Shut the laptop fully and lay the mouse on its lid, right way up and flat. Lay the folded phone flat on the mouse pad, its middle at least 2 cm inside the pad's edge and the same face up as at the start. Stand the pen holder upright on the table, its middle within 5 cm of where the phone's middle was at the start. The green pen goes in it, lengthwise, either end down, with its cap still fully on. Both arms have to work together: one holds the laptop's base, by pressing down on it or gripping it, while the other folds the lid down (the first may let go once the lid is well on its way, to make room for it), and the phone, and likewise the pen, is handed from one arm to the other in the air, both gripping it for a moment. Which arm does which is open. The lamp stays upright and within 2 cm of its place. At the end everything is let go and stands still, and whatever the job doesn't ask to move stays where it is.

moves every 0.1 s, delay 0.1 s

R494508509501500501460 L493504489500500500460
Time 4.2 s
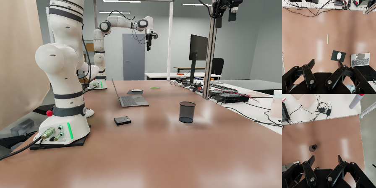C515 R580473392507600496498497400087e458427396 L522479670501600496514496401087e403421659

R489515519502499502460 L486507478500500500460
R479528536504498503460 L474513459500499500460
R471537551506498503460 L463515443501498499460
R462544563508498503460 L452517429501498498460
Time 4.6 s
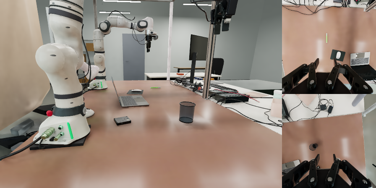C515 R578479396504600498501498400050e457426397 L519483664498600496514496401052e401421658

R455548568509498504460 L444518423501498497460
R451550569509498504467 L439520422500498497462
R450550568509499504482 L438522423500498497477
R451551567509499504493 L439523425499497497492
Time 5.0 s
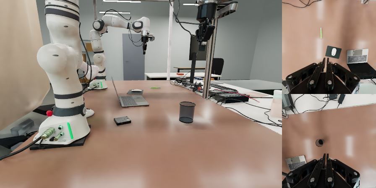C515 R568494416498600505505505400004e451424399 L506489641498600498515498401005e389419654

R452550567509499504500 L441523425499497497500
R453550566509499504500 L443523426499497497500
R454550566509499504500 L444523426499497497500
R455549566509499504500 L445523426499497497500
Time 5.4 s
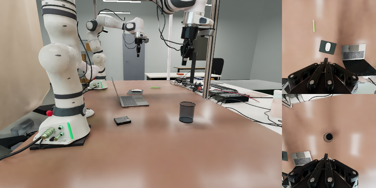C515 R555511437491599513508514401000e446422401 L490496618498600499516499401001e377419651

R455549565509499504500 L445522426499497498500
R456548565509499504500 L446522427499497498500
R457549565508500504500 L447521427499497498500
R459550566508499504500 L448521427499497498500
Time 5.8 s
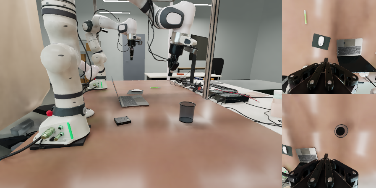C515 R542527457485597521510523403000e446422404 L475504594498600500517500401001e371420649

R461552567508499505500 L448521427499497498500
R463553567508499505500 L449521426498497498500
R464554567508499505500 L450523424498497499500
R466555565509498505500 L451525423498497500500
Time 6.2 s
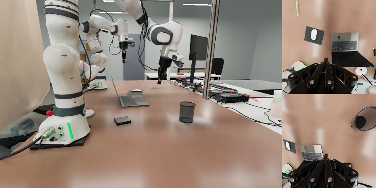C515 R529542476479594528511531405000e449424408 L459511572501600501519501402001e369420647

R467555563509497505500 L452526421498497502500
R473551553508497504500 L452531421498498503500
R479546544507498503500 L454534423498498503500
R485539535505499502500 L461539437
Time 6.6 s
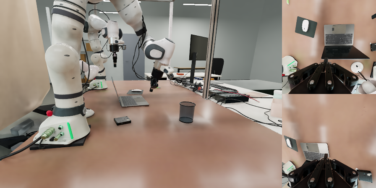C515 R517558494473590534511537408000e457429415 L443519551502600500521500402001e374420644

R489532529504499500500 L466543450
R492529527503499499500 L476538466
R493528527503499499500 L484532478
R493529526503500499500 L492519487
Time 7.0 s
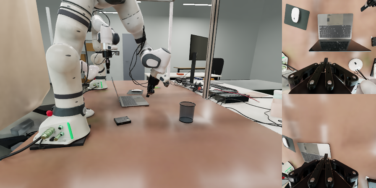C515 R512569501472589534511539409000e462433420 L432531538500600500522500402001e385420639

R493531526503500499500 L498509492
R494530523503500499500 L500503495
R496527521 L501500496
R499517516 L501499496
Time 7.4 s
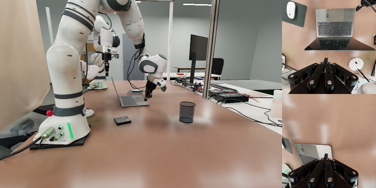C515 R509578505472589535511539409000e466437424 L431535536498600500522500403001e390421638

R502508512 L501499496
R504501510503500500500 L500499497
R504498509503500499500 L500499498
R503498508
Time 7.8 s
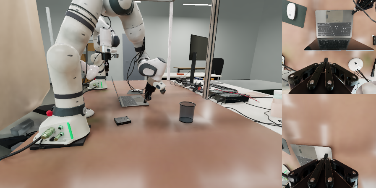C515 R508582507472589535511539409000e469440426 L431535535500600499522499403001e390421638

R502499506
R501500504
R500501502
hold
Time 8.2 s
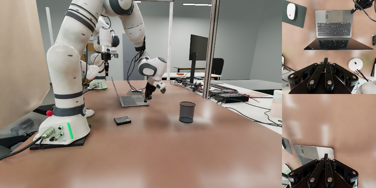C515 R509581509472589537512541410000e469440426 L431535535500600499522499402001e390421638

hold
hold
hold
hold
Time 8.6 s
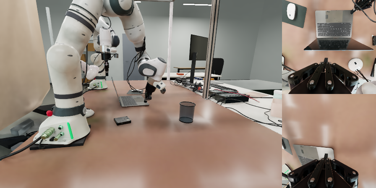C515 R509582509472589537512541410000e469440427 L431534535500600499522499403001e390421638

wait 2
R501502500 L500503500
R502503501 L501506500
R503505501 L501508500
R502505501 L501511500
R502506501 L501512500
R502505500 L500512500
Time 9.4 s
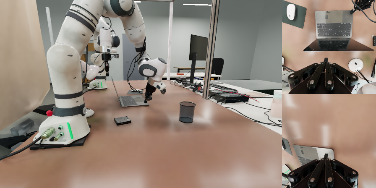C515 R509583509472589537512541410000e470441427 L432535535500600500522499402001e391421637

R501504500 L500513501
R501504500 L500513501
R501503500 L500513502
R501504500 L500513502
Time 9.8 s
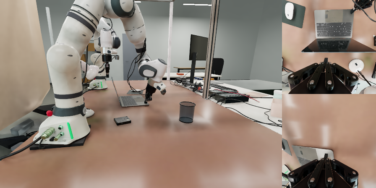C515 R510584510472589537511541410000e470442427 L432538535500600500522500402001e394421637

R501504500 L501513502
R500504500 L500512502
R500504500 L500513502
R500500500 L500500500
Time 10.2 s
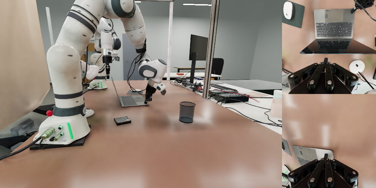C515 R510584510472589537512541410000e471442427 L433540535500600500522500402001e396422636

L500500500
R500499500
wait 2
R499505499 L501506502
R499511499 L502514503
R499510499 L507514504
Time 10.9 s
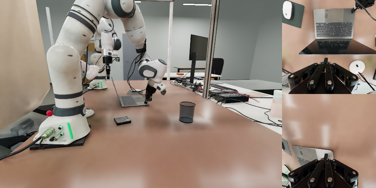C515 R510584510472589537512541410000e471442427 L434541535500600499522499402001e397422636

R499510499 L511514505
R499510499 L514509505
R499510499 L516505505
R499510499 L517502504
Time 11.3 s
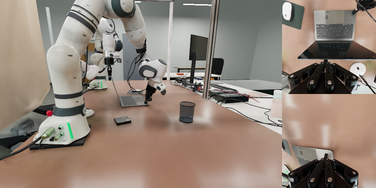C515 R510584510472589537512541410000e471442427 L437544536500600500523500403001e399423636

R499510499 L520499505
R499510499 L525498506
R499510499 L530497507
R499510499 L540496510
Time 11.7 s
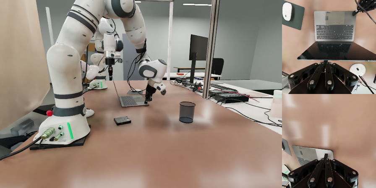C515 R510584510472589537512541410000e471442427 L439544537500600499524499403001e400423636

R499510499 L548495512
R499510499 L557496514
R499510499 L563498515
R499510499 L564504516
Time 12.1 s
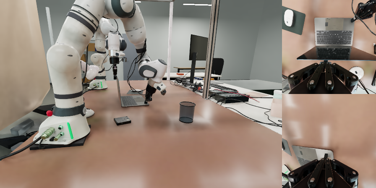C515 R510584510472589537512542410000e471442427 L449542539501600499524499403001e402423636

R499510499 L564508516
R499510499 L562513515
R499510499 L559518515
R499510499 L556523514
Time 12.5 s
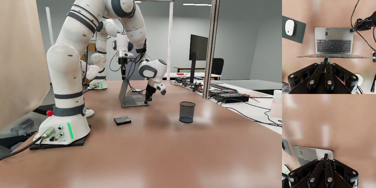C515 R510584510472589537512542410000e471442427 L465544543501600499524499403001e410426637

R499510499 L554526513
R501495494497501500500 L552531513
R504479488495502500500 L550535512
R513468469492504499500 L546540511
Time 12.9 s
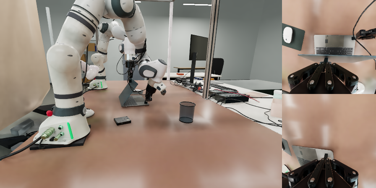C515 R510584510472589537512542410000e470441427 L479551546501600500524500403001e421431636

R520458450489505499500 L543543511
R522448435486505499500 L538546510
R519443427485505499500 L534549509
R513439428485506500500 L528549507
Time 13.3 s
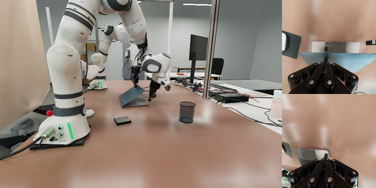C515 R518575500475591533509536407000e466436423 L490563549500600499524499403001e431438635

R509438431485506500500 L523548505
R505444439486506500500 L518544504
R503451446487505499500 L515541503
R499464457489504499500 L511531502
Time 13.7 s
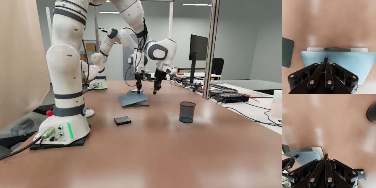C515 R525558484477594524505526404000e457429415 L496576550500600500524500403001e439445632

R497474464490504500500 L509523502
R495485473492503500500 L507515501
R494492478493503501500 L506510501
R494497481494502501500 L506508501
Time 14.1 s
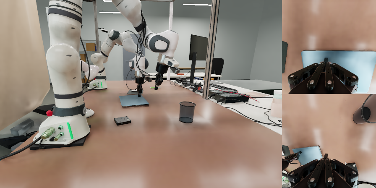C515 R526550478478595521504522403000e452426412 L497583551499600500523500403001e442449631

R493498482494502501500 L506508501
R494498483494502501500 L506509501
R494497483494502500500 L506510501
R495496486495502500500 L505512501
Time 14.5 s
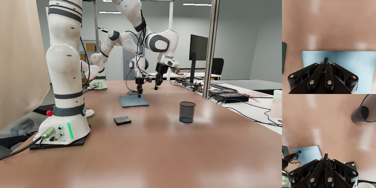C515 R526550477478596519503520402000e451425411 L497584551500600500523500403001e442450630

R496495491497502500500 L505514501
R497496496 L505514501
R498498499 L505514501
L505514501
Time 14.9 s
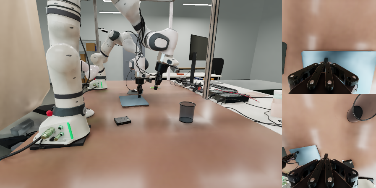C515 R524549474478596516501517401000e450425410 L497584551500600500522500403001e442450630

R500502502 L505514501
R501502502 L505514501
R501502502 L505514501
R502502502 L505514501
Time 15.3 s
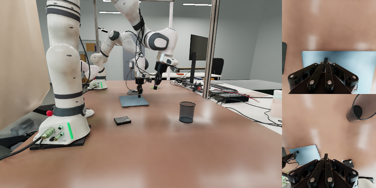C515 R524549474478596516501517401000e449424410 L497584551500600500522500403001e442450630

R502502501 L505514501
R502502501 L505514501
R502502501 L505514501
R502502501 L505514501
R502502502 L505514501
R502502502 L505514501
R502501502 L505514501
R502501502 L505514501
R503500502 L505514501
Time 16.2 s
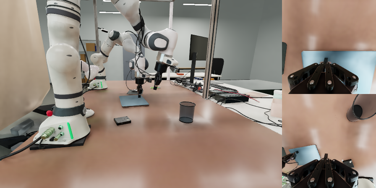C515 R524549474478596516501516401000e449425410 L497584551500600500522500403001e442450630

R503500502 L505514501
R502499502 L505514501
R502499501 L505514501
L505514501
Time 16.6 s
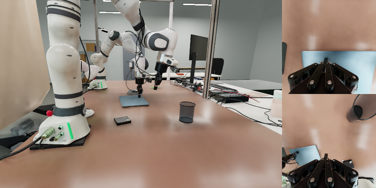C515 R524549474478596516501517401000e450425411 L497584551500600500522500403001e442450630

L505514501
L505514501
L505514501
L505514501
R489504491499497501540 L505501501
R479507482497494502540 L505488501500502499500
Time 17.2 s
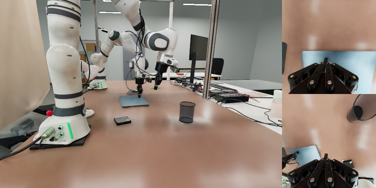C515 R525549474478596516501517401000e450425411 L497584551500600500522500403001e442450630

R460513466495488504540 L504468509500504499500
R443516453493483505540 L502448518500507499500
R429517441492480506540 L496447546500509500540
R421515434492479506540 L488452571500509501540
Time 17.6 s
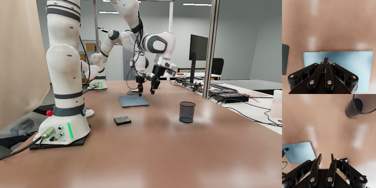C515 R517555467473596508510511401046e448424410 L500579551502600500519499402001e441447632

R418517432492478505534 L480468593501508502540
R418521433492478505522 L474482603501508502540
R429529443493480505509 L472490603499508502540
R441537453495482504500 L470493599499508501540
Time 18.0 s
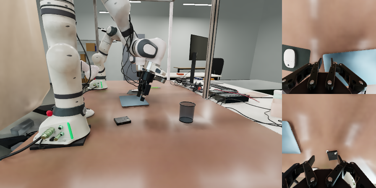C515 R496562448466594492529502404086e441422407 L499571574501600501510501401043e432437643

R462537470498487502500 L471493596499507501539
R476534482500491501500 L472492594499507500527
R487522491501495500500 L474491583499507500514
R493513495501496500500 L477491575499506499500
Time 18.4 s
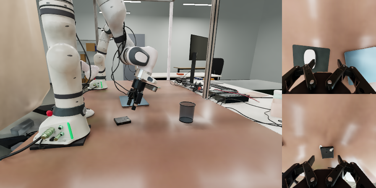C515 R485572440465593485538499408086e441422406 L495572602499600500502500400086e423429651

R495506496501496500500 L480491557500504499500
R495503497501496500500 L482491542500503498500
R495501497501497500500 L486491524
R495501497501497500500 L488492512
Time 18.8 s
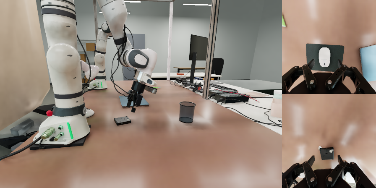C515 R485574439466593485539499408086e442422407 L491572619499600500498500400087e416425654

R495501497 L490492507
R496501497 L492493505
R497500497 L492493504
R499499497 L492493504
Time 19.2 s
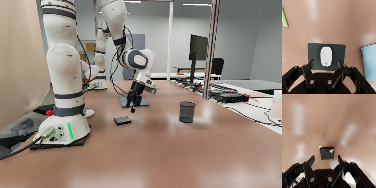C515 R484575439466593484541500409086e442422407 L491572620500600501497501400087e414425654

R500498498 L493494505
R501497498 L495494504
R501497499 L497496503
R501497499
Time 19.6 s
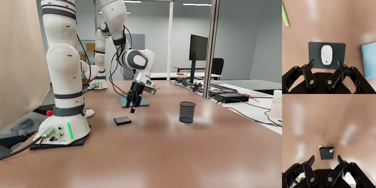C515 R484575439466593484541500409086e442422407 L489570621501600500497500400087e411423653

R500498499
L502502498
L502503498
L502503498
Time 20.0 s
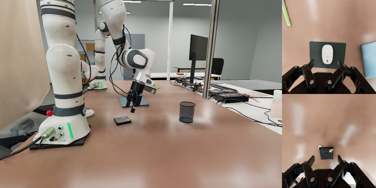C515 R484575438466593485541500409087e441422407 L488569622501600501497501400087e409423653

L502503498
L502503498
L502503498
L502503498
L502503498
L502503498
L502502498
L502501499
hold
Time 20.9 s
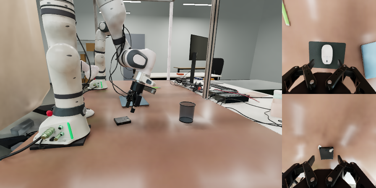C515 R484575438466593485541500409087e441422407 L488570621501600500497500400087e410423653

hold
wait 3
R495508499 L499511502500501500500
R490516498 L499522503
R487523497 L499531503500502500500
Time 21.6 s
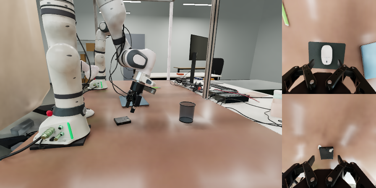C515 R483575438466593484541500409087e441422407 L489571621501600499497499400087e412424653

R487527498500499500500 L498535501
R491524500 L497529498
R493523501 L498524495
R496521501 L500518495
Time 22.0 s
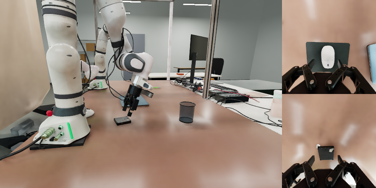C515 R479580436465592484542500409087e444423408 L488579623500600498495498400087e419427656

R496520501 L502514495
R497518501 L502512496
R497516501 L501511496
R498515502 L501510497
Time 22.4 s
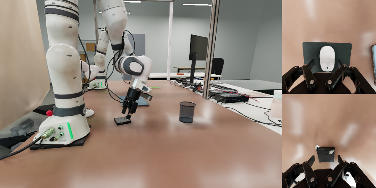C515 R478584436465592484542500409087e447424410 L488584623499600498495498400087e424429657

R498515502 L501510497
R497515501 L501510497
R497514501 L501509496
R498511501 L501506496
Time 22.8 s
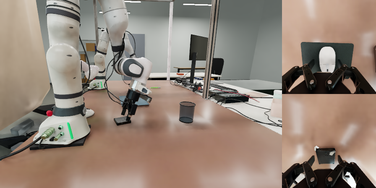C515 R477586436465592484542500409087e449424411 L488587623499600498495498400087e426431657

R499509502 L501503496
R500507503 L501501496
R501507503 L501500497
R501507503 L501500497
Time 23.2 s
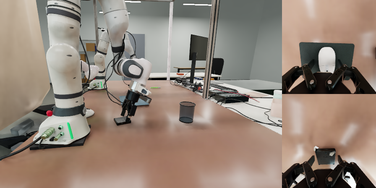C515 R477587435465592484542500409087e449425411 L489588623499600498495498400087e427432657

R500506502 L500500497
R499505501 L500500498
R499502501
hold
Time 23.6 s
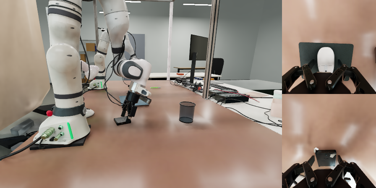C515 R477589436466593484543500410087e451425412 L489588622500600499496499400087e427432657

hold
hold
hold
hold
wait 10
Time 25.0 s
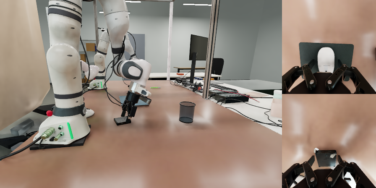C515 R477589436466593484542500409087e451425412 L489588622501600499496500400087e427432656

hold
hold
hold
R499500499500500501460 L500500500500500500460
R499500499500500501460 L500500500500500500460
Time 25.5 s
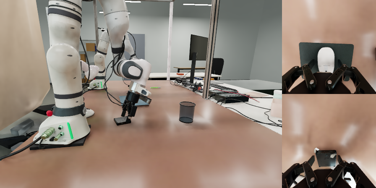C515 R477588436466593484542500409086e450425412 L489588622501600499496500400087e427432656

R499500499500500501460 L500500500500500500460
R498501499500500501460 L500500500500500500460
R498501499500500501460 L499500500500500500460
R499501500500500500460 L499500500500500500460
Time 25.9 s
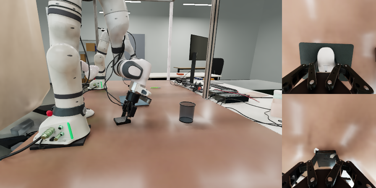C515 R477588436466593484542500409072e450425412 L489588622501600499496499400061e427432656

L499500500500500500460
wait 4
R500488500500504500490 L499486500500502501490
R500475501500508500490 L499472500500505501490
R503454506500517500490 L499453488501510501490
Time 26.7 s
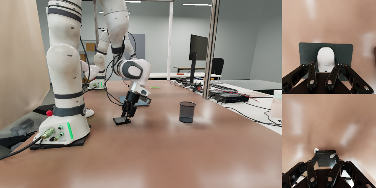C515 R477588436465592484541500409072e449425411 L489587621501600499495499400061e427431656

R508435511501524499490 L498436478502514500490
R521428525502529499490 L497442453503517499490
R532429536502533498490 L494455432503518499490
R545446551502534498490 L492473416502518500490
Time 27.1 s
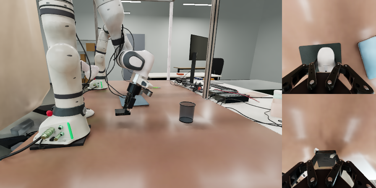C515 R479573440462592491520499402072e440421406 L490575612501600499481499402061e420427654

R553464562501533500490 L492486406501516502490
R558481569501532501490 L494494403501515502490
R561492574501531503490 L498500402500515503490
R562498579501531504490 L500504402500516503490
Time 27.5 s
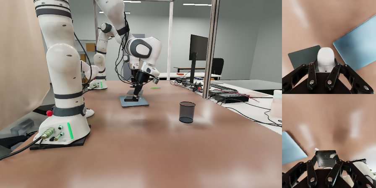C515 R493560455466594504487500401072e437421405 L486569585503600500464501407061e420428647

R563501581501530504490 L502505402500516503490
R564500583502530504490 L503507404501515503490
R565499583502530503490 L503507405501515503490
R566498583502530502490 L504516419502512502490
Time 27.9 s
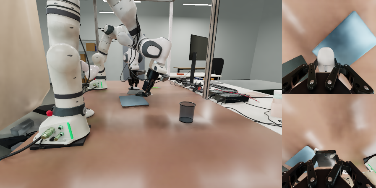C515 R510558475468594514457499410072e450425412 L485569557502600498448500414061e430436639

R567497583502531502490 L505525433502511502490
R567496583502531502490 L506535456502506502490
R567496583503530501490 L506541474502503502490
R562497575503527501490 L506535488
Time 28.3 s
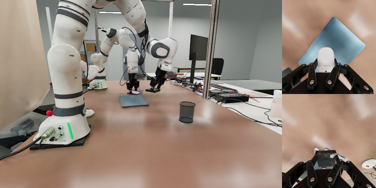C515 R527557496473594523432499427072e461432420 L484575538501600498439499420061e438446629

R557499568503525501490 L506525494
R546500553503519501490 L506515494
R538500541503515501490 L505509494
R527500527503510501490 L503504493500500499527
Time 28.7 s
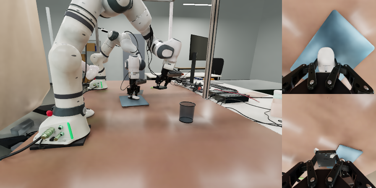C515 R540556513479593529417499444072e468440427 L485584537499600500439499421061e442452626

R519500518503506500490 L502502493500500499527
R512499512502504500490 L501502494500500499527
R509499509502503500490 L501502494501501499522
R508498509502503500490 L501502495501501499510
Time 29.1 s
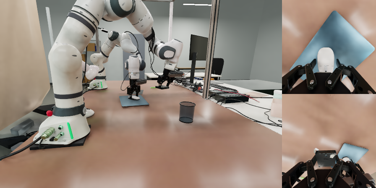C515 R544556517480593530415499448072e471443430 L486584537499600499439499421082e442453625

R508498509502502500490 L501502495
R508499508 L501502496
R506501506 L500502497
R503502503
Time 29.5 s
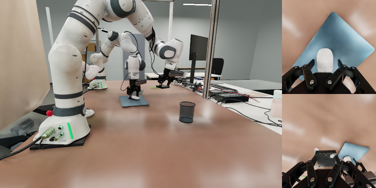C515 R545555518481593532414500449072e471443430 L486584535500600500439500421087e442453624

R501502501
L501500502
L500499502
R499498499 L500499502
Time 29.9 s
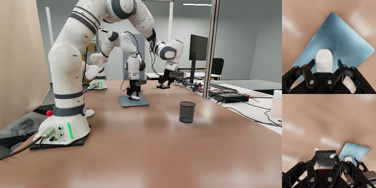C515 R546556519481593532414500449072e472445431 L486585535500600500439500421087e442454624

R499498499 L499499502
R499498499 L499499502
R499499499
R499499499 L499487500498501498500
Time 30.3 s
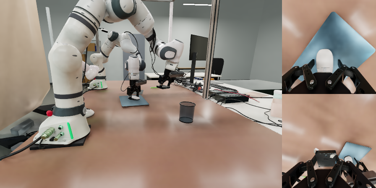C515 R546556519481593532414500449072e472445431 L486585535500600500439500421087e442453624

R499499499 L499474500495503496500
R499499499 L503453500491506492500
R499499499 L507435503487510489500
R499499499 L522426511485513486500
R499499499 L536424517484514484500
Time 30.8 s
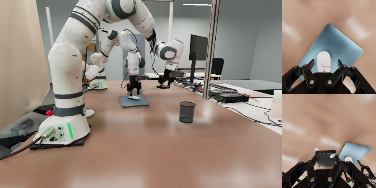C515 R546556519481593532414500449072e472445431 L489575531506599490435497424087e440449627

R499499499 L551433521483514483500
R499499499 L560443520483514484500
R499499499 L564452517483514485500
L565456512483514485500
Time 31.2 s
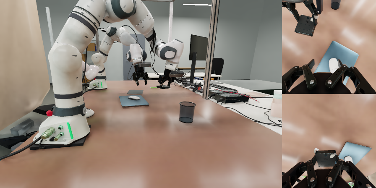C515 R546556519481593532414500449072e472444431 L507554534521594473425497434087e436440638

R498500499 L566460506483514486500
R498500499 L567463499482515486500
R498501499 L559483486484512490500
R498501498 L552502475486509494500
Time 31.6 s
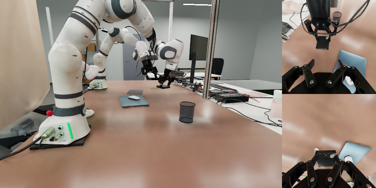C515 R546556519481593532414500449072e472444431 L527542539531585457417502444087e439442646

R499501498 L535516470490506498500
R499500498 L523521469492504499500
L513515475495503499500
L509506483496502498500
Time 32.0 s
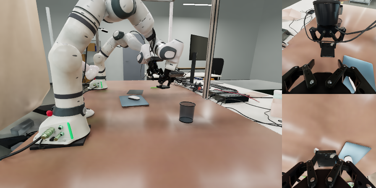C515 R545556519481593532414500449072e471444431 L537546534530581449414499448087e448451648

L506498491498501497500
L506494496498501497500
L505494498498501497500
L504495498498501497500
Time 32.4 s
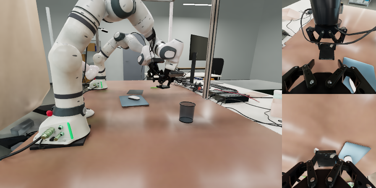C515 R545556519481593532414500449072e471444430 L538547531530580448414499449087e450454646

L502497499
hold
hold
hold
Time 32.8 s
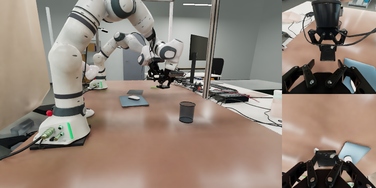C515 R545556519481593532414500449072e471444430 L540546531531578447414500450087e450454646

L498500500
L498500500
hold
hold
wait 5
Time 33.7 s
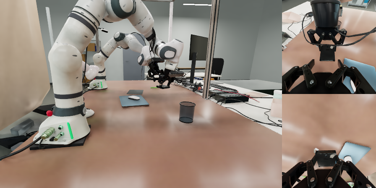C515 R545556519481593532414500449072e471444430 L539546531531578446414500450087e450454645

hold
L502506495
L503511490
L504512489
L506513486
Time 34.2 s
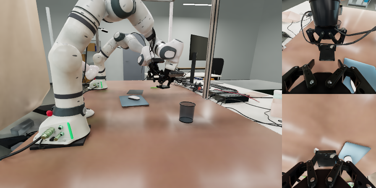C515 R545556519481593532414500449072e471444430 L539548530531579447413500450087e450455645

L510513485
L512514485
L512513486
L512513487
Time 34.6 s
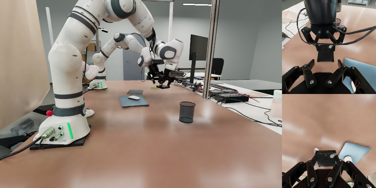C515 R545556519481593532414500449072e471444430 L539551528531579447413501451087e450456642

L511512487
L511511488
L511511488
L511510489
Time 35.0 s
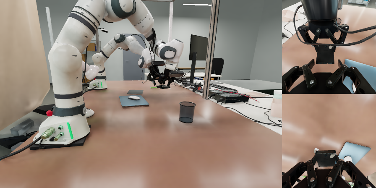C515 R545556519481593532414500449072e471444430 L540553526531579447413501450087e452459640

L510508490
L509506492
L508505493
L508504494
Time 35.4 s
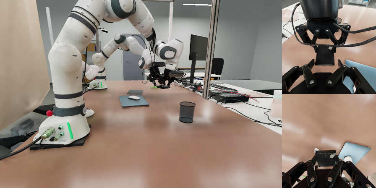C515 R545556519481593532414500449072e471444430 L540554525531579447413501450087e452460639

L507504494
L506504495
L504504496
L503503498
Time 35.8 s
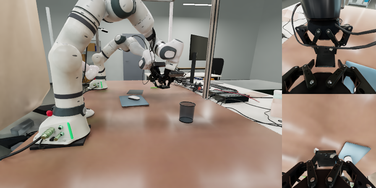C515 R545556519481593532414500449072e471444430 L542555524531578446414500450087e453462639

hold
hold
L500498502
L499498502
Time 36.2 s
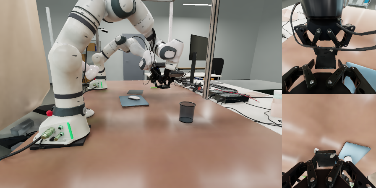C515 R545556519481593532414500449072e471444430 L543556523531578446414500450087e454463638

L498499502
L498499502
L498499502
L498499502
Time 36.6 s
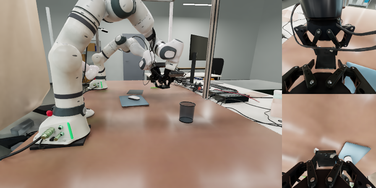C515 R545556519481593532414500449072e471444430 L543556523531578446414500450087e454463638

L498499502
L498499502
L498499502
L498499502
L498499502
L498499502
L498499502
L498499502
L498499502
L498500501
hold
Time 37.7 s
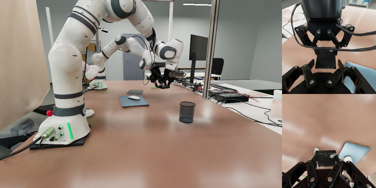C515 R545556519481593532414500449072e471444430 L543555523531578446414500450087e454463638

hold
hold
hold
L501500500500500500460
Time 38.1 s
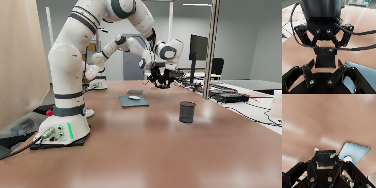C515 R545556519481593532414500449072e471444430 L542556524531579447414500450087e453463638

L501499500500500500460
L500499500500500500460
L500499499500500500460
L500499499500500500460
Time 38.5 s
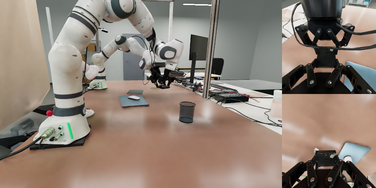C515 R545556519481593532414500449072e471444430 L542556524531579447414500450072e453463638

L500499499500500500460
hold
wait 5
R500500500500500500515
R500500500500500500515
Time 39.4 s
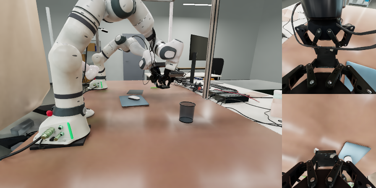C515 R545556519481593532414500449072e471444430 L542555524531579447414500450072e453463638

R500500500500500500515
R500500500500500500512
hold
R498502499
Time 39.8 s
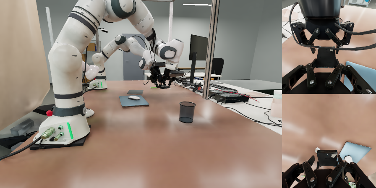C515 R546555519481593532414500449087e471444430 L542555524531579447414500450072e453462638

R498502499
R498502499
R498502499
R498502499
R498501499
R501488494499495499500
R504475489498489497500
R510463473495480494500 L495502511500501500490
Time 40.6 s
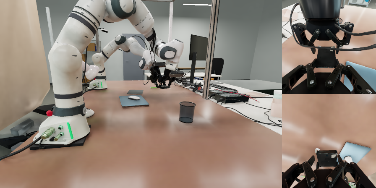C515 R546555519481593532415501448087e471444430 L542555524531579447414500450072e453462639

R516454458493473492500 L489503521
R521461439491469490460 L477506540500502500490
R524473425491467489460 L467506556499503500490
R525488416490466488460 L457506572500505499490
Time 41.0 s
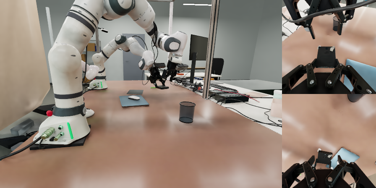C515 R550545509481595523431504427078e471441427 L540557529531579447414499449072e453460642

R524497412490466489475 L450505581500506499490
R521502410490466489491 L446505585500507498490
R518501410490466489500 L444504584500507498490
R517500409490466489500 L443504582500507498490
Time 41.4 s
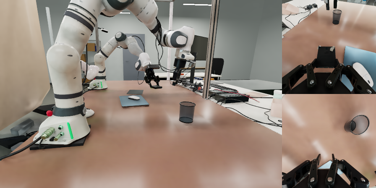C515 R560545485486598511461504408046e470439421 L530561551528579446413498452072e449452657

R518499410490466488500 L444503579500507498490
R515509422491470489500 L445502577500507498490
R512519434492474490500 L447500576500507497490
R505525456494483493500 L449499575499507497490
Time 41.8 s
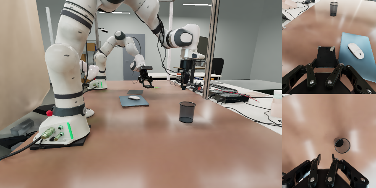C515 R567547461494600500493500400046e469436415 L515565576525580445410498456072e441447676

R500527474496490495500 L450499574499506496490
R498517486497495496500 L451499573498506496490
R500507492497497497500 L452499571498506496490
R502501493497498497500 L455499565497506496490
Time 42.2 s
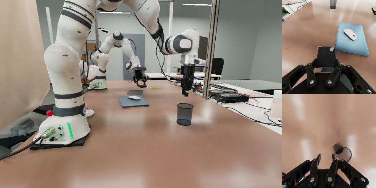C515 R567555454497600498503498400046e469435414 L500569602523581446409498459072e428445696

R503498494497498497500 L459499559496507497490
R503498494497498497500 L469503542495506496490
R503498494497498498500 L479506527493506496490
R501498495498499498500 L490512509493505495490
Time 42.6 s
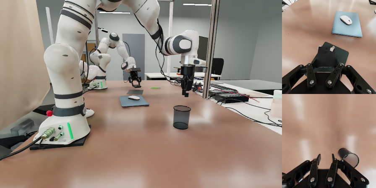C515 R568555453499600497504497400046e469435414 L487574624520583448408498462072e411447711

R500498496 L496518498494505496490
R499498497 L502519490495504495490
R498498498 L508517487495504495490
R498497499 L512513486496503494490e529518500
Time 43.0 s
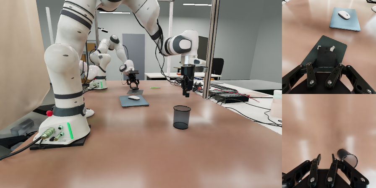C515 R568555452500600496505496400046e469435414 L481581629519581445407496463072e410452716

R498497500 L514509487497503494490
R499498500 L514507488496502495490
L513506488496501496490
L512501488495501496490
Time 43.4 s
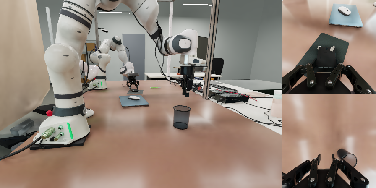C515 R568554452500600496505496400046e468435414 L482587629519582445406498465072e416454715

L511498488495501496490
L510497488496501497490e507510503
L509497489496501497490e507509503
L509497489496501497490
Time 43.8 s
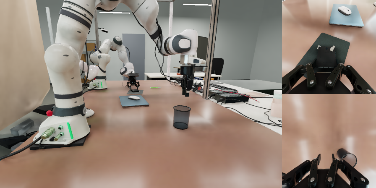C515 R568554452500600496505496400046e468435414 L482587628519581445406498465072e418455715

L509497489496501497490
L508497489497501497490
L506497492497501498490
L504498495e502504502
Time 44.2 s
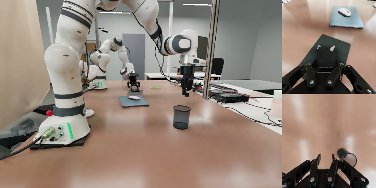C515 R568554452500600496505496400046e468435414 L484587626520580443406499466072e419457715

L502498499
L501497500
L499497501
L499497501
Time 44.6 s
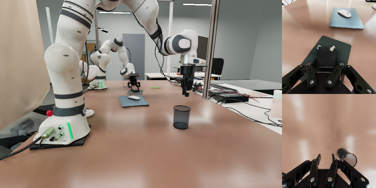C515 R568554452500600496505496400046e468435414 L485587625521578442406500466072e420458715

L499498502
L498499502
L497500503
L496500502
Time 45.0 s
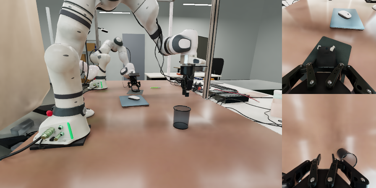C515 R568554452500600496505496400046e468435414 L485586625521578441406500466072e420458715

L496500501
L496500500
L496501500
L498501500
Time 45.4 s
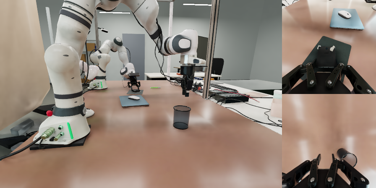C515 R568554452500600496505496400046e468435414 L485586626521578441406500466072e419458716

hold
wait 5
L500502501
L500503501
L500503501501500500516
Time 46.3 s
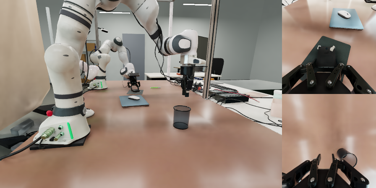C515 R568555452500600496505496400046e468435414 L484586625521578441406499466072e419458716

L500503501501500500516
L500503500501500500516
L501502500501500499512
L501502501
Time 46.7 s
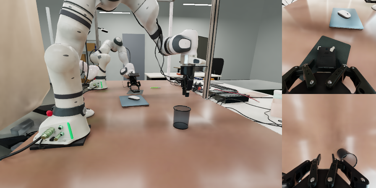C515 R568554452500600496505496400046e468435414 L484587625521578441406499466087e419458715

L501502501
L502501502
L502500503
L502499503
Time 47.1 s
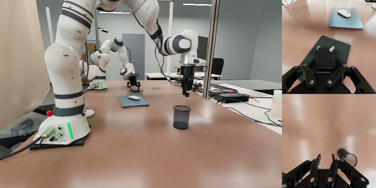C515 R568555452500600496505496400046e469435414 L484587625521578442406500466087e421457714

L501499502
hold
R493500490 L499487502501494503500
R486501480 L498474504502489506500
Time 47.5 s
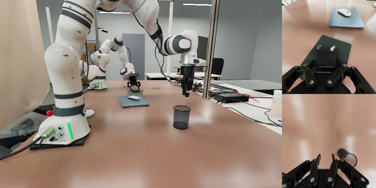C515 R568555452500600496505496400046e468435414 L485587626522579443406501466087e420455713

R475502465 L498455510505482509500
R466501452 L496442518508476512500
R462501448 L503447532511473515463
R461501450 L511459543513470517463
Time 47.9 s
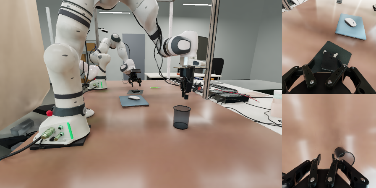C515 R564557445499600495502495400046e467433412 L489574626526581447414494450087e413447709

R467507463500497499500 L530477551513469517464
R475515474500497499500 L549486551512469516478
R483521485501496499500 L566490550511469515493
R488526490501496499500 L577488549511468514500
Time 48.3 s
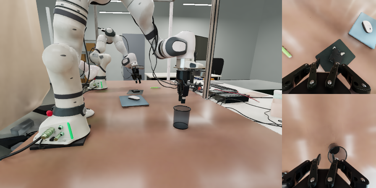C515 R557560435499600495502495400046e462430408 L495567639524591465435488425051e404434699

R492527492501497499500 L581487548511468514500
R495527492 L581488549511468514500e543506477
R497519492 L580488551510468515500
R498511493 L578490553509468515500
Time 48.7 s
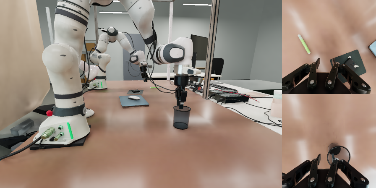C515 R556567434500600495502495400046e464431409 L517564652519596482464490407050e415433690

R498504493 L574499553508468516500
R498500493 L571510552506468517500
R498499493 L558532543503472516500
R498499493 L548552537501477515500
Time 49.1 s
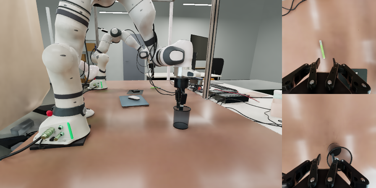C515 R556569434500600495503495400046e466432409 L538556665512599499496499400050e427437684

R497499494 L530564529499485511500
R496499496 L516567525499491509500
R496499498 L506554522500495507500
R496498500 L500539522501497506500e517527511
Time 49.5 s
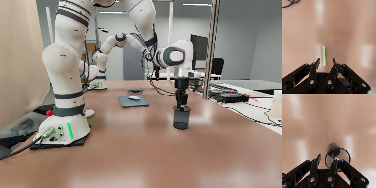C515 R556570433500600495504495400046e466432409 L549566668505600499510498401050e439448685

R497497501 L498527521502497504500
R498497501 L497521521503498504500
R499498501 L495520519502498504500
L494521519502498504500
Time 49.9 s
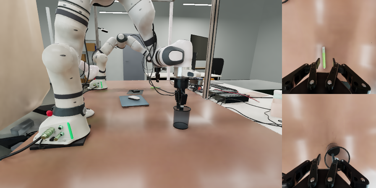C515 R555569432500600496505496400046e465431408 L550569669504600498511498401050e441451686

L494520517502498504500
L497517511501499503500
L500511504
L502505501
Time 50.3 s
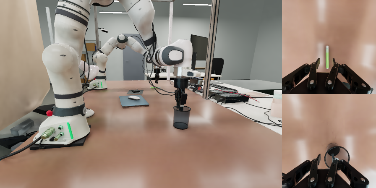C515 R555569432500600496505496400046e464431408 L548573674501600500513500401050e442453687

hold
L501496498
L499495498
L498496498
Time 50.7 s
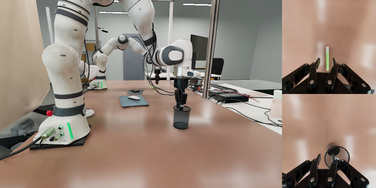C515 R555569432500600496505496400046e464431408 L549575674500600500513500401050e443455688

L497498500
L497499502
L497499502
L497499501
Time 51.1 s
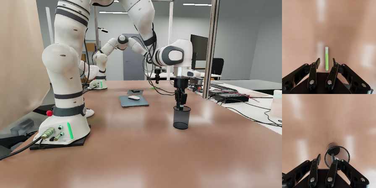C515 R555569432500600496504496400046e464431408 L549574674500600500513500401050e443455688

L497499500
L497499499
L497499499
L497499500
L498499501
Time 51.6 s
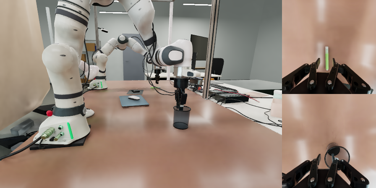C515 R555569432500600496504496400046e465431408 L549574673500600500513500401050e443455688

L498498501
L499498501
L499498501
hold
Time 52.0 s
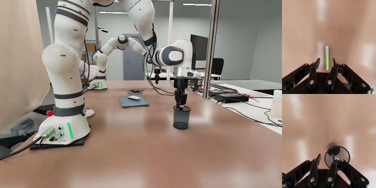C515 R555569432500600496504496400046e465431408 L548574674500600500513500401050e443455688

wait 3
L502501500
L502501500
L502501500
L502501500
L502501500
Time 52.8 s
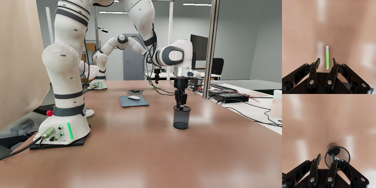C515 R555569433500600496504496400046e465431408 L548574674500600500512500401050e442454688

R500500500500500501460 L502501500
R500499500500500501460 L502501500
R500499500500500501460 L502501500
R499499500499500500471
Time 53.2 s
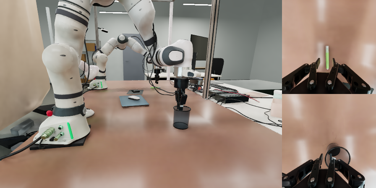C515 R555569433500600496504496400021e465431408 L548574674500600500512500401050e442454688

R499500500499500500487
R499500499499500500494
R499500499499500500494
R499500499499500500494
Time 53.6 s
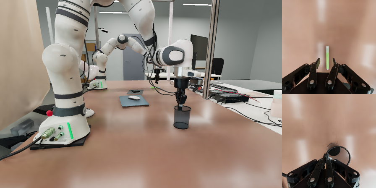C515 R555569433500600496505496400006e465431409 L548574674500600500513500401050e442454688

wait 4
R499487498 L499510499
R498475498 L497518499
R485459501 L496525499
R472445504 L496529498
R447451509 L498529498
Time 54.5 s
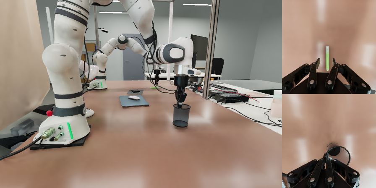C515 R554565434498600495505495400006e462430408 L547577674500600500513500401050e443455688

R424463512 L499527499
R407479513 L500525499
R400490513 L501523499
R401494512500501497494 L502516500
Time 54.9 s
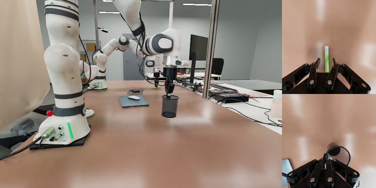C515 R536556439497600495505495400006e447423405 L546585674500600499512499401050e445459689

R405494511501501496494 L503509500
R408494511501501495494 L503504500
R409493512502501495494 L504501501
R413496514503502495494 L504501501
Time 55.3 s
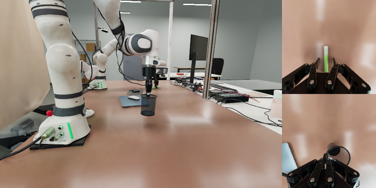C515 R508556443496600493507493400006e428420399 L546588673500600499512499401050e446460689

R417499514504502495494 L504501501
R433510509503503495494 L503501501
R449520506503503496494 L502502500
R471527502503503496494 L501502500
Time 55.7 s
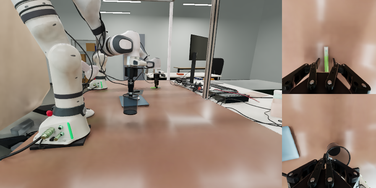C515 R484557448497600493508493401006e413420393 L547588674500600500512500401050e446460689

R485532501503503497494 L500502500
R495527501503503498494
R498523502503503499494
R500518503503503499494
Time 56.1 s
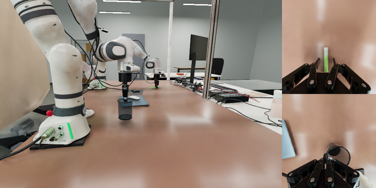C515 R478564448499600493508493401006e412420393 L547588674500600500513500401050e446461689

R501516503502503499494
R501511502502503499494
R501507502502503499494
R502504502502503498494
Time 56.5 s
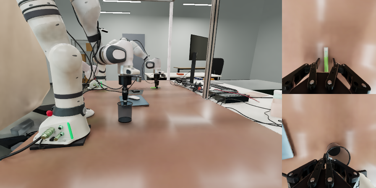C515 R478568448499600494508494400006e417419396 L547588674500600500513500401050e446461689

R503502502502503498494
R503502502502503498494
R503502501502503498494
R502502500502503499494
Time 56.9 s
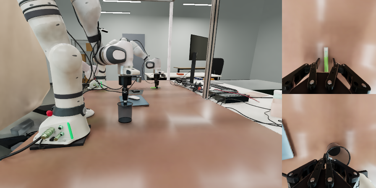C515 R478569448499600494507494400006e417419397 L547588674500600500513500401050e446461689

R500502499
R500501499
hold
hold
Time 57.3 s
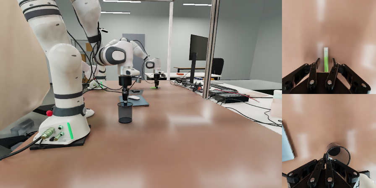C515 R478569448500600496505496400006e417419397 L547588674500600500513500401050e446461689

hold
R500500500500500500529 L500499500500499500460
R500500500500499500529 L500499500500499500460
R500500500500499500529 L500499500500499500460
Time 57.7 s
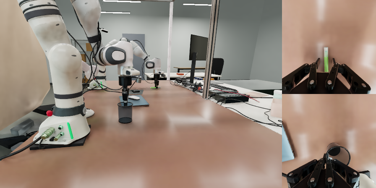C515 R479569448500600496504496400012e417419397 L547588674500600500513500401043e446461689

R500500500500499500518 L499501500500500500465
R500500500500499500505 L499501500500500500480
L499501499500500500487
L499501499500500500487
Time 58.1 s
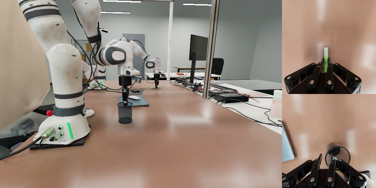C515 R479569448500600496505496400035e417419397 L547588674500600500513500401014e446461689

L499501499500500500487
L499501500
L499501500
L499501500
L499501500
R500492500501496498500 L498488500499497501490
R500483500503493497500 L498476500498495502490
R500469500505489494500 L497453494497490505490
R499456499508485492500 L498431488495487507490
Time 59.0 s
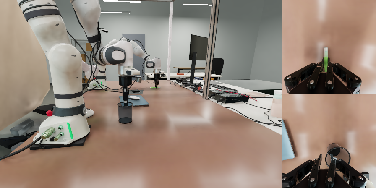C515 R479568449501600497509497400035e415420396 L547587674499600500516500401014e446460689

R499446499510482490500 L496420468494483509490
R499440499511481489500 L495419451494480509490
R505442502511480488525 L491436430493480509490
R513446501510479485525e404544495 L490454417493481509490
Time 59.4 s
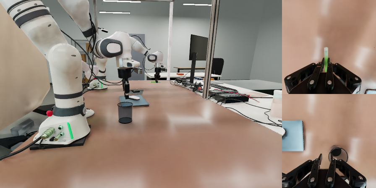C515 R480555452506600508527506404035e400423388 L546567665491600496533499406014e444454685

R523453503509480485525e440531496 L490469409493482510490
R527458510509480487512 L490477407493483510490e510498466
R529462518510480490500 L492478407492483509490e511501466
R532464525511479491500 L493477409492483509490
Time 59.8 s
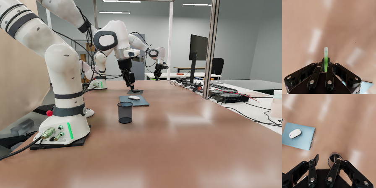C515 R487542454519596519549508413060e382431387 L542559638484598489550499413014e445451676

R534464530512479492500 L494476411493482509490
R534465534512478493500 L495475412493482509490
R534467536511478494500 L496476411492482509490
R535468537511478494500 L497478409491482509490
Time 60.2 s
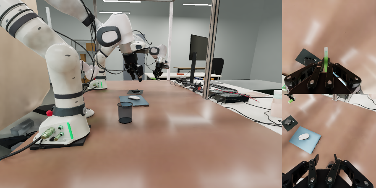C515 R497531460524591533568509427060e386429385 L539553611479596483564500424014e447451666

R537468537511478494500 L497480407488482509490
R538468537511478493500 L497480405485482509490
R539467537511478493500 L498479404483481508490
R539467536511478493500 L500479404482481507490e508513477
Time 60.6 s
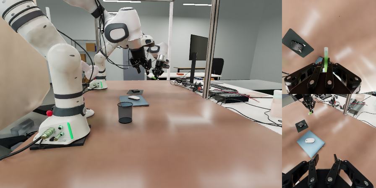C515 R507522468523585547583508445060e398425382 L535548584476593473577501436014e450453658

R540467536511478493500 L501478404482480506490e507512476
R539467536511478492500 L501478404483481506490
R536473537510478493500 L501477404484481506490
R532478538510478493500 L501476404483481506490
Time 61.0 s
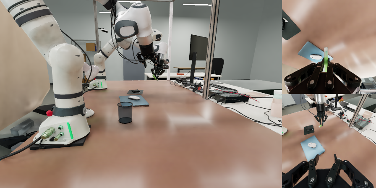C515 R518513476520577560594503465060e411421382 L532544557477587456588499452014e451455651

R527488537508483496500 L501476403483480506490
R523495535505488498500 L501476405483480507490
R518503533503493500500 L502478414484482506490
R514507533502496501500 L504479423484484506490
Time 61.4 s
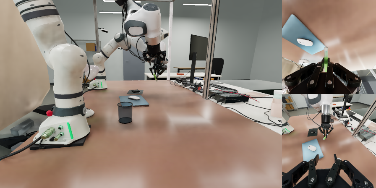C515 R525510484514572568598499480060e421420387 L529539530483581443595498469014e452458643

R511510531502497501500 L507481441487487505490
R510512529 L509484456488490504490e502513481
R510513527 L512486474491493503490
R510514527 L513488486493495502490
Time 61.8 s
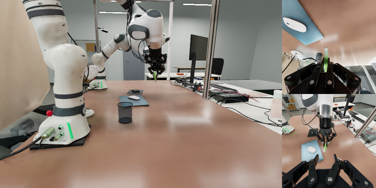C515 R527515491512572569599500483060e428419393 L527536513487575435598500480014e452461636

R510514527 L514490493494497501490
R510514527 L513490495494497500490
R510512525 L511491495495498500490
R509510523 L510491494495498500490
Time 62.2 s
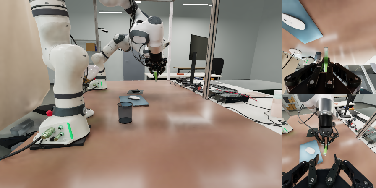C515 R528521497512572569599500483060e432420399 L528535511487574434598500482014e452461635

R508504518 L509493495496499500490
R506499513 L507496496496500500490
R505495510 L503499496
R504492509 L501500497
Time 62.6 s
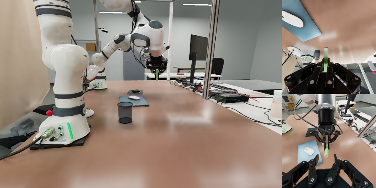C515 R529524500511572568599500484060e435420403 L531533511488571431599501484014e452462634

R504492509 L499500498
R503492508 L498499498
R503494507 L498498499
R502497505 L499498500
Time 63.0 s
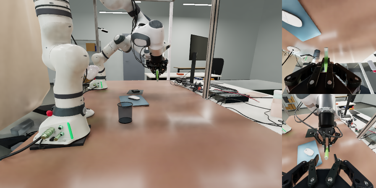C515 R530523501512571569599500483060e436420403 L531534510488571430599500483014e452463634

R501500503 L499499501
hold
hold
hold
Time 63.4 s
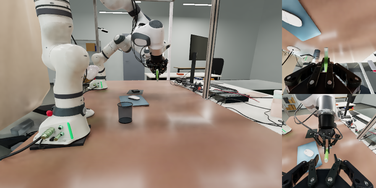C515 R530522502512571569599500483060e436420404 L531534510488571430599500483014e452463634

hold
hold
L499499502
L499500502
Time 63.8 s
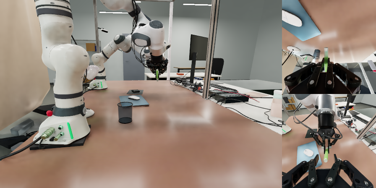C515 R530523502512571569599500483060e436420404 L531534509488571430599500483014e452463634

L499500502
L499500502
hold
hold
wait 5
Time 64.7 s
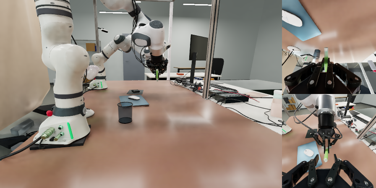C515 R530523502512571569599500484060e436420404 L531534510488570430599500483014e452463634

hold
R499499499500500500460
R499499499500500500460
R499499499500500500460
R500499499500500500460
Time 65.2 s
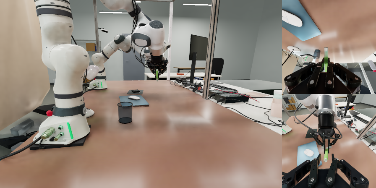C515 R530523502512571569599500484036e436420404 L531534510488570430599500483014e452463634

R500499499500500500472
R499499499500500500480
R500499499500500500485
R500499499500500500485
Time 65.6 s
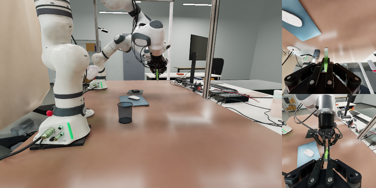C515 R530523502511571570599500484015e436420404 L531533510488570430599500483014e452463634

R500500499500500500485
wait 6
L500501500501500500537
L500501500501500500537
L500501500501500500537
L501500500501500500527
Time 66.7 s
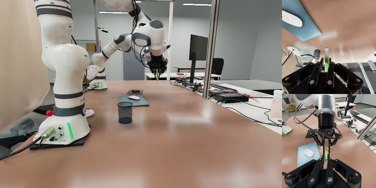C515 R530522502511571570599500484015e436420404 L530533510488571430599500483029e452462634

L502499500500499500515
R498500501 L502499500
R498500501 L502500500
R498500501 L502500500
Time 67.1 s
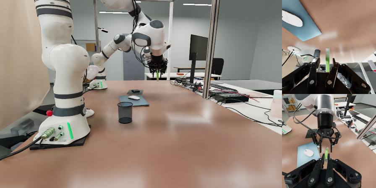C515 R530522502512571570599500483015e436420404 L530533510488571430598500483050e452462634

R498500501
R498500501
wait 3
L503491508500500500537
L504482516500500500537
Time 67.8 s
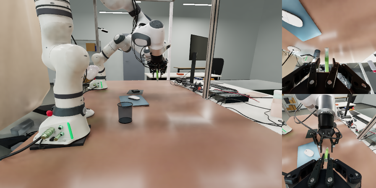C515 R530522502511571570599500484015e436420404 L530533510488571430599500483050e452462635

R498492489496501501490 L506468531500500500537
R495483479492501501490 L506456544500500500525
R483477461486501503490 L502452551500501501513
R470472447483502504490 L499453552
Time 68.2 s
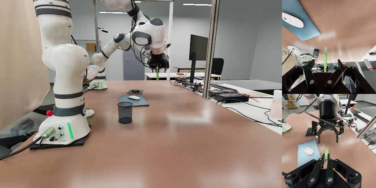C515 R530521499511575565599499485015e434420401 L535525517491571430599499486087e450458638

R453481436480502505490 L495464542500503501500
R441491429479503505490 L493474531500504501500
R434502426477503505490 L491487516500504501500
R433508426477503504490 L491495506499504501500
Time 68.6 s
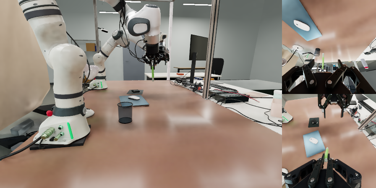C515 R518516482507587548599500486015e420420389 L536513530491572431599499487087e447450645

R434510427476503504490 L491500501498504501500
R437509428476504503490 L492501500498504501500
R439510429477504502490 L494500500498503500500
R440510429478504501490 L495498501498503500500
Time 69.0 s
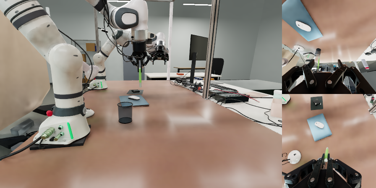C515 R498520460501597525599502487015e401424379 L535512531490572432599500486087e446449646

R449517438480504501490 L496498501498503500500
R457522446481503500490 L497499502
R473525464487503499490
R486525479492503499490
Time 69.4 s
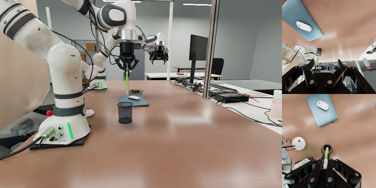C515 R481525442498600505599502486015e386432374 L534512531489571431599500483087e446449647

R497516490496503498490
R504507496498503498490
R507500499499503497490
R508497501499502497490
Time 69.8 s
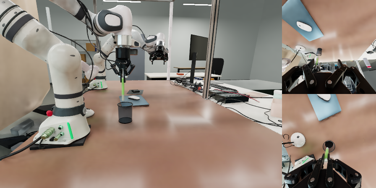C515 R477531438497600500599503485015e383434373 L534512531488571431599500483087e446449647

R508496501499502497490
R508496501499502497490
R506497502
R504497502
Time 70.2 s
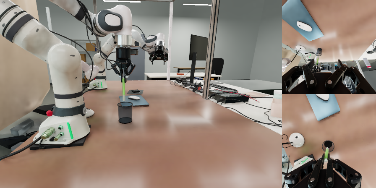C515 R478531438499600500599501484015e383434373 L534512531488571431599500483087e446449647

R502498502
R501498502
R500498502
hold
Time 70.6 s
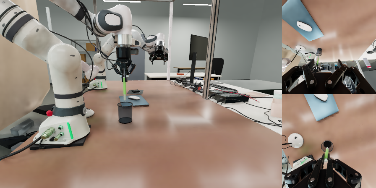C515 R479531438501600500599499483015e383434373 L534512531488571431599500483087e446449647

hold
hold
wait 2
R500513504498500501490
R501524507496500502490
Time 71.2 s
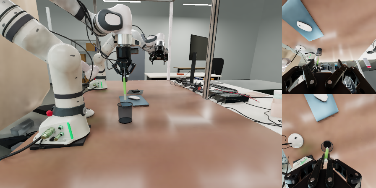C515 R479530438501600500599499483015e383433374 L534512531488571431599500483087e446449647

R502537511494500502490
R504547513492500502490 L501499499
R504553514492500503490 L502499499
R504554514491500503490 L502499499
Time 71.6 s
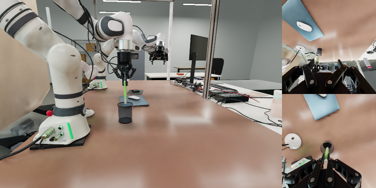C515 R479538441501600494599499483015e390429379 L534512531488571431599500483087e446449647

R504553513492500503490 L502499499
R505551513492501503490
R506540510494501503490
R507531507495501503490
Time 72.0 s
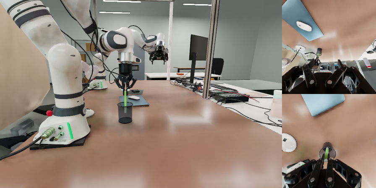C515 R479553445499599486599499484015e404422390 L534512531488571430599500483087e446449647

R508522503498501502490
R508516499
R507513497
R505512495
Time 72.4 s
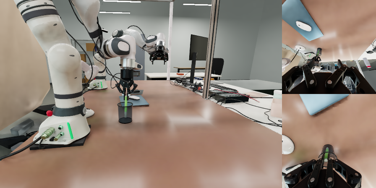C515 R480560447496598483599501484015e413420397 L534512531488571430599500483087e446449647

R505509495
R504507495
R504506495500501499519
R504505495500501499519
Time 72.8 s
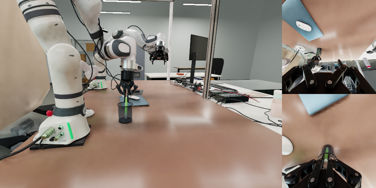C515 R480561447496598483599501484015e415420398 L534512531488571430599500483087e446449647

R504504495500501499519
R503504495500501499512
R501503495
R500502497
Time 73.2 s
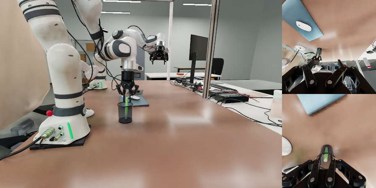C515 R481562447497598483599500483034e416420399 L534512531488571430599500483087e446449647

R499501498
R499501498
R499501498
R499501498
R499501498
R499488498
R499476498
R499454498
R499433499
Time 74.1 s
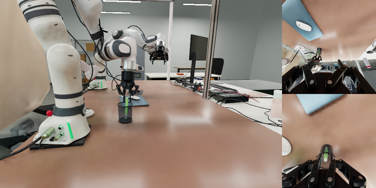C515 R481561446497598482599500483034e414420398 L534512531488571430599500483087e446449647

R499422501501499500540
R497419503503499500540
R493433505504498502540
R490447506505498503540
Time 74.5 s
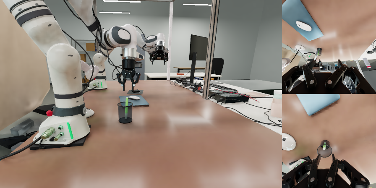C515 R484543445500598479598496481054e403422392 L534512531488571430599500483087e446449647

R489467507505497504527
R489480508504497505514
R488488508504497506500
R488491508504497506500
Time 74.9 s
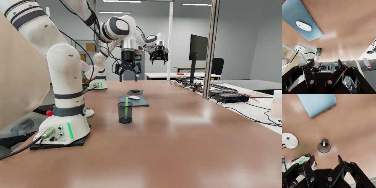C515 R484535444502598479598494481087e397424388 L534512531488571430599500483087e446449647

R489491509504497506500
R489491509504497506500
R491491507504498504500
R495492505503499503500
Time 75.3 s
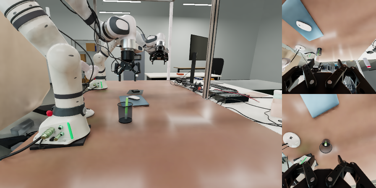C515 R482534445498598481598498483087e397424387 L534512531488571430599500483087e446449647

R497495502
R499498500
hold
hold
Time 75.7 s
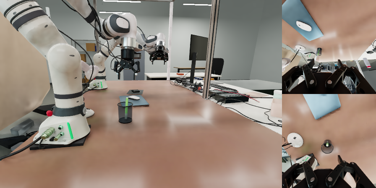C515 R481532447496598483599501483087e397424386 L534512531488571430599500483087e446449647

hold
hold
hold
hold
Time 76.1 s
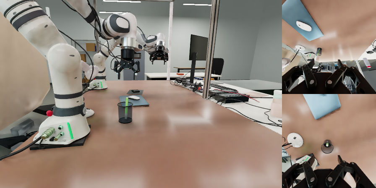C515 R481532447496598483599501483087e397424386 L534512531488571430599500483087e446449647

hold
hold
hold
hold
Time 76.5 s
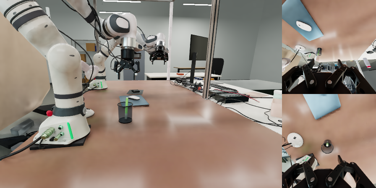C515 R481532446496598483599501483087e397424386 L534512531488571430599500483087e446449647

hold
hold
hold
hold
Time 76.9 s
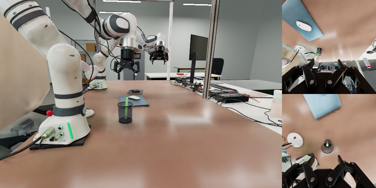C515 R481533446496598483599501483087e397424386 L534512531488571430599500483087e446449647

done
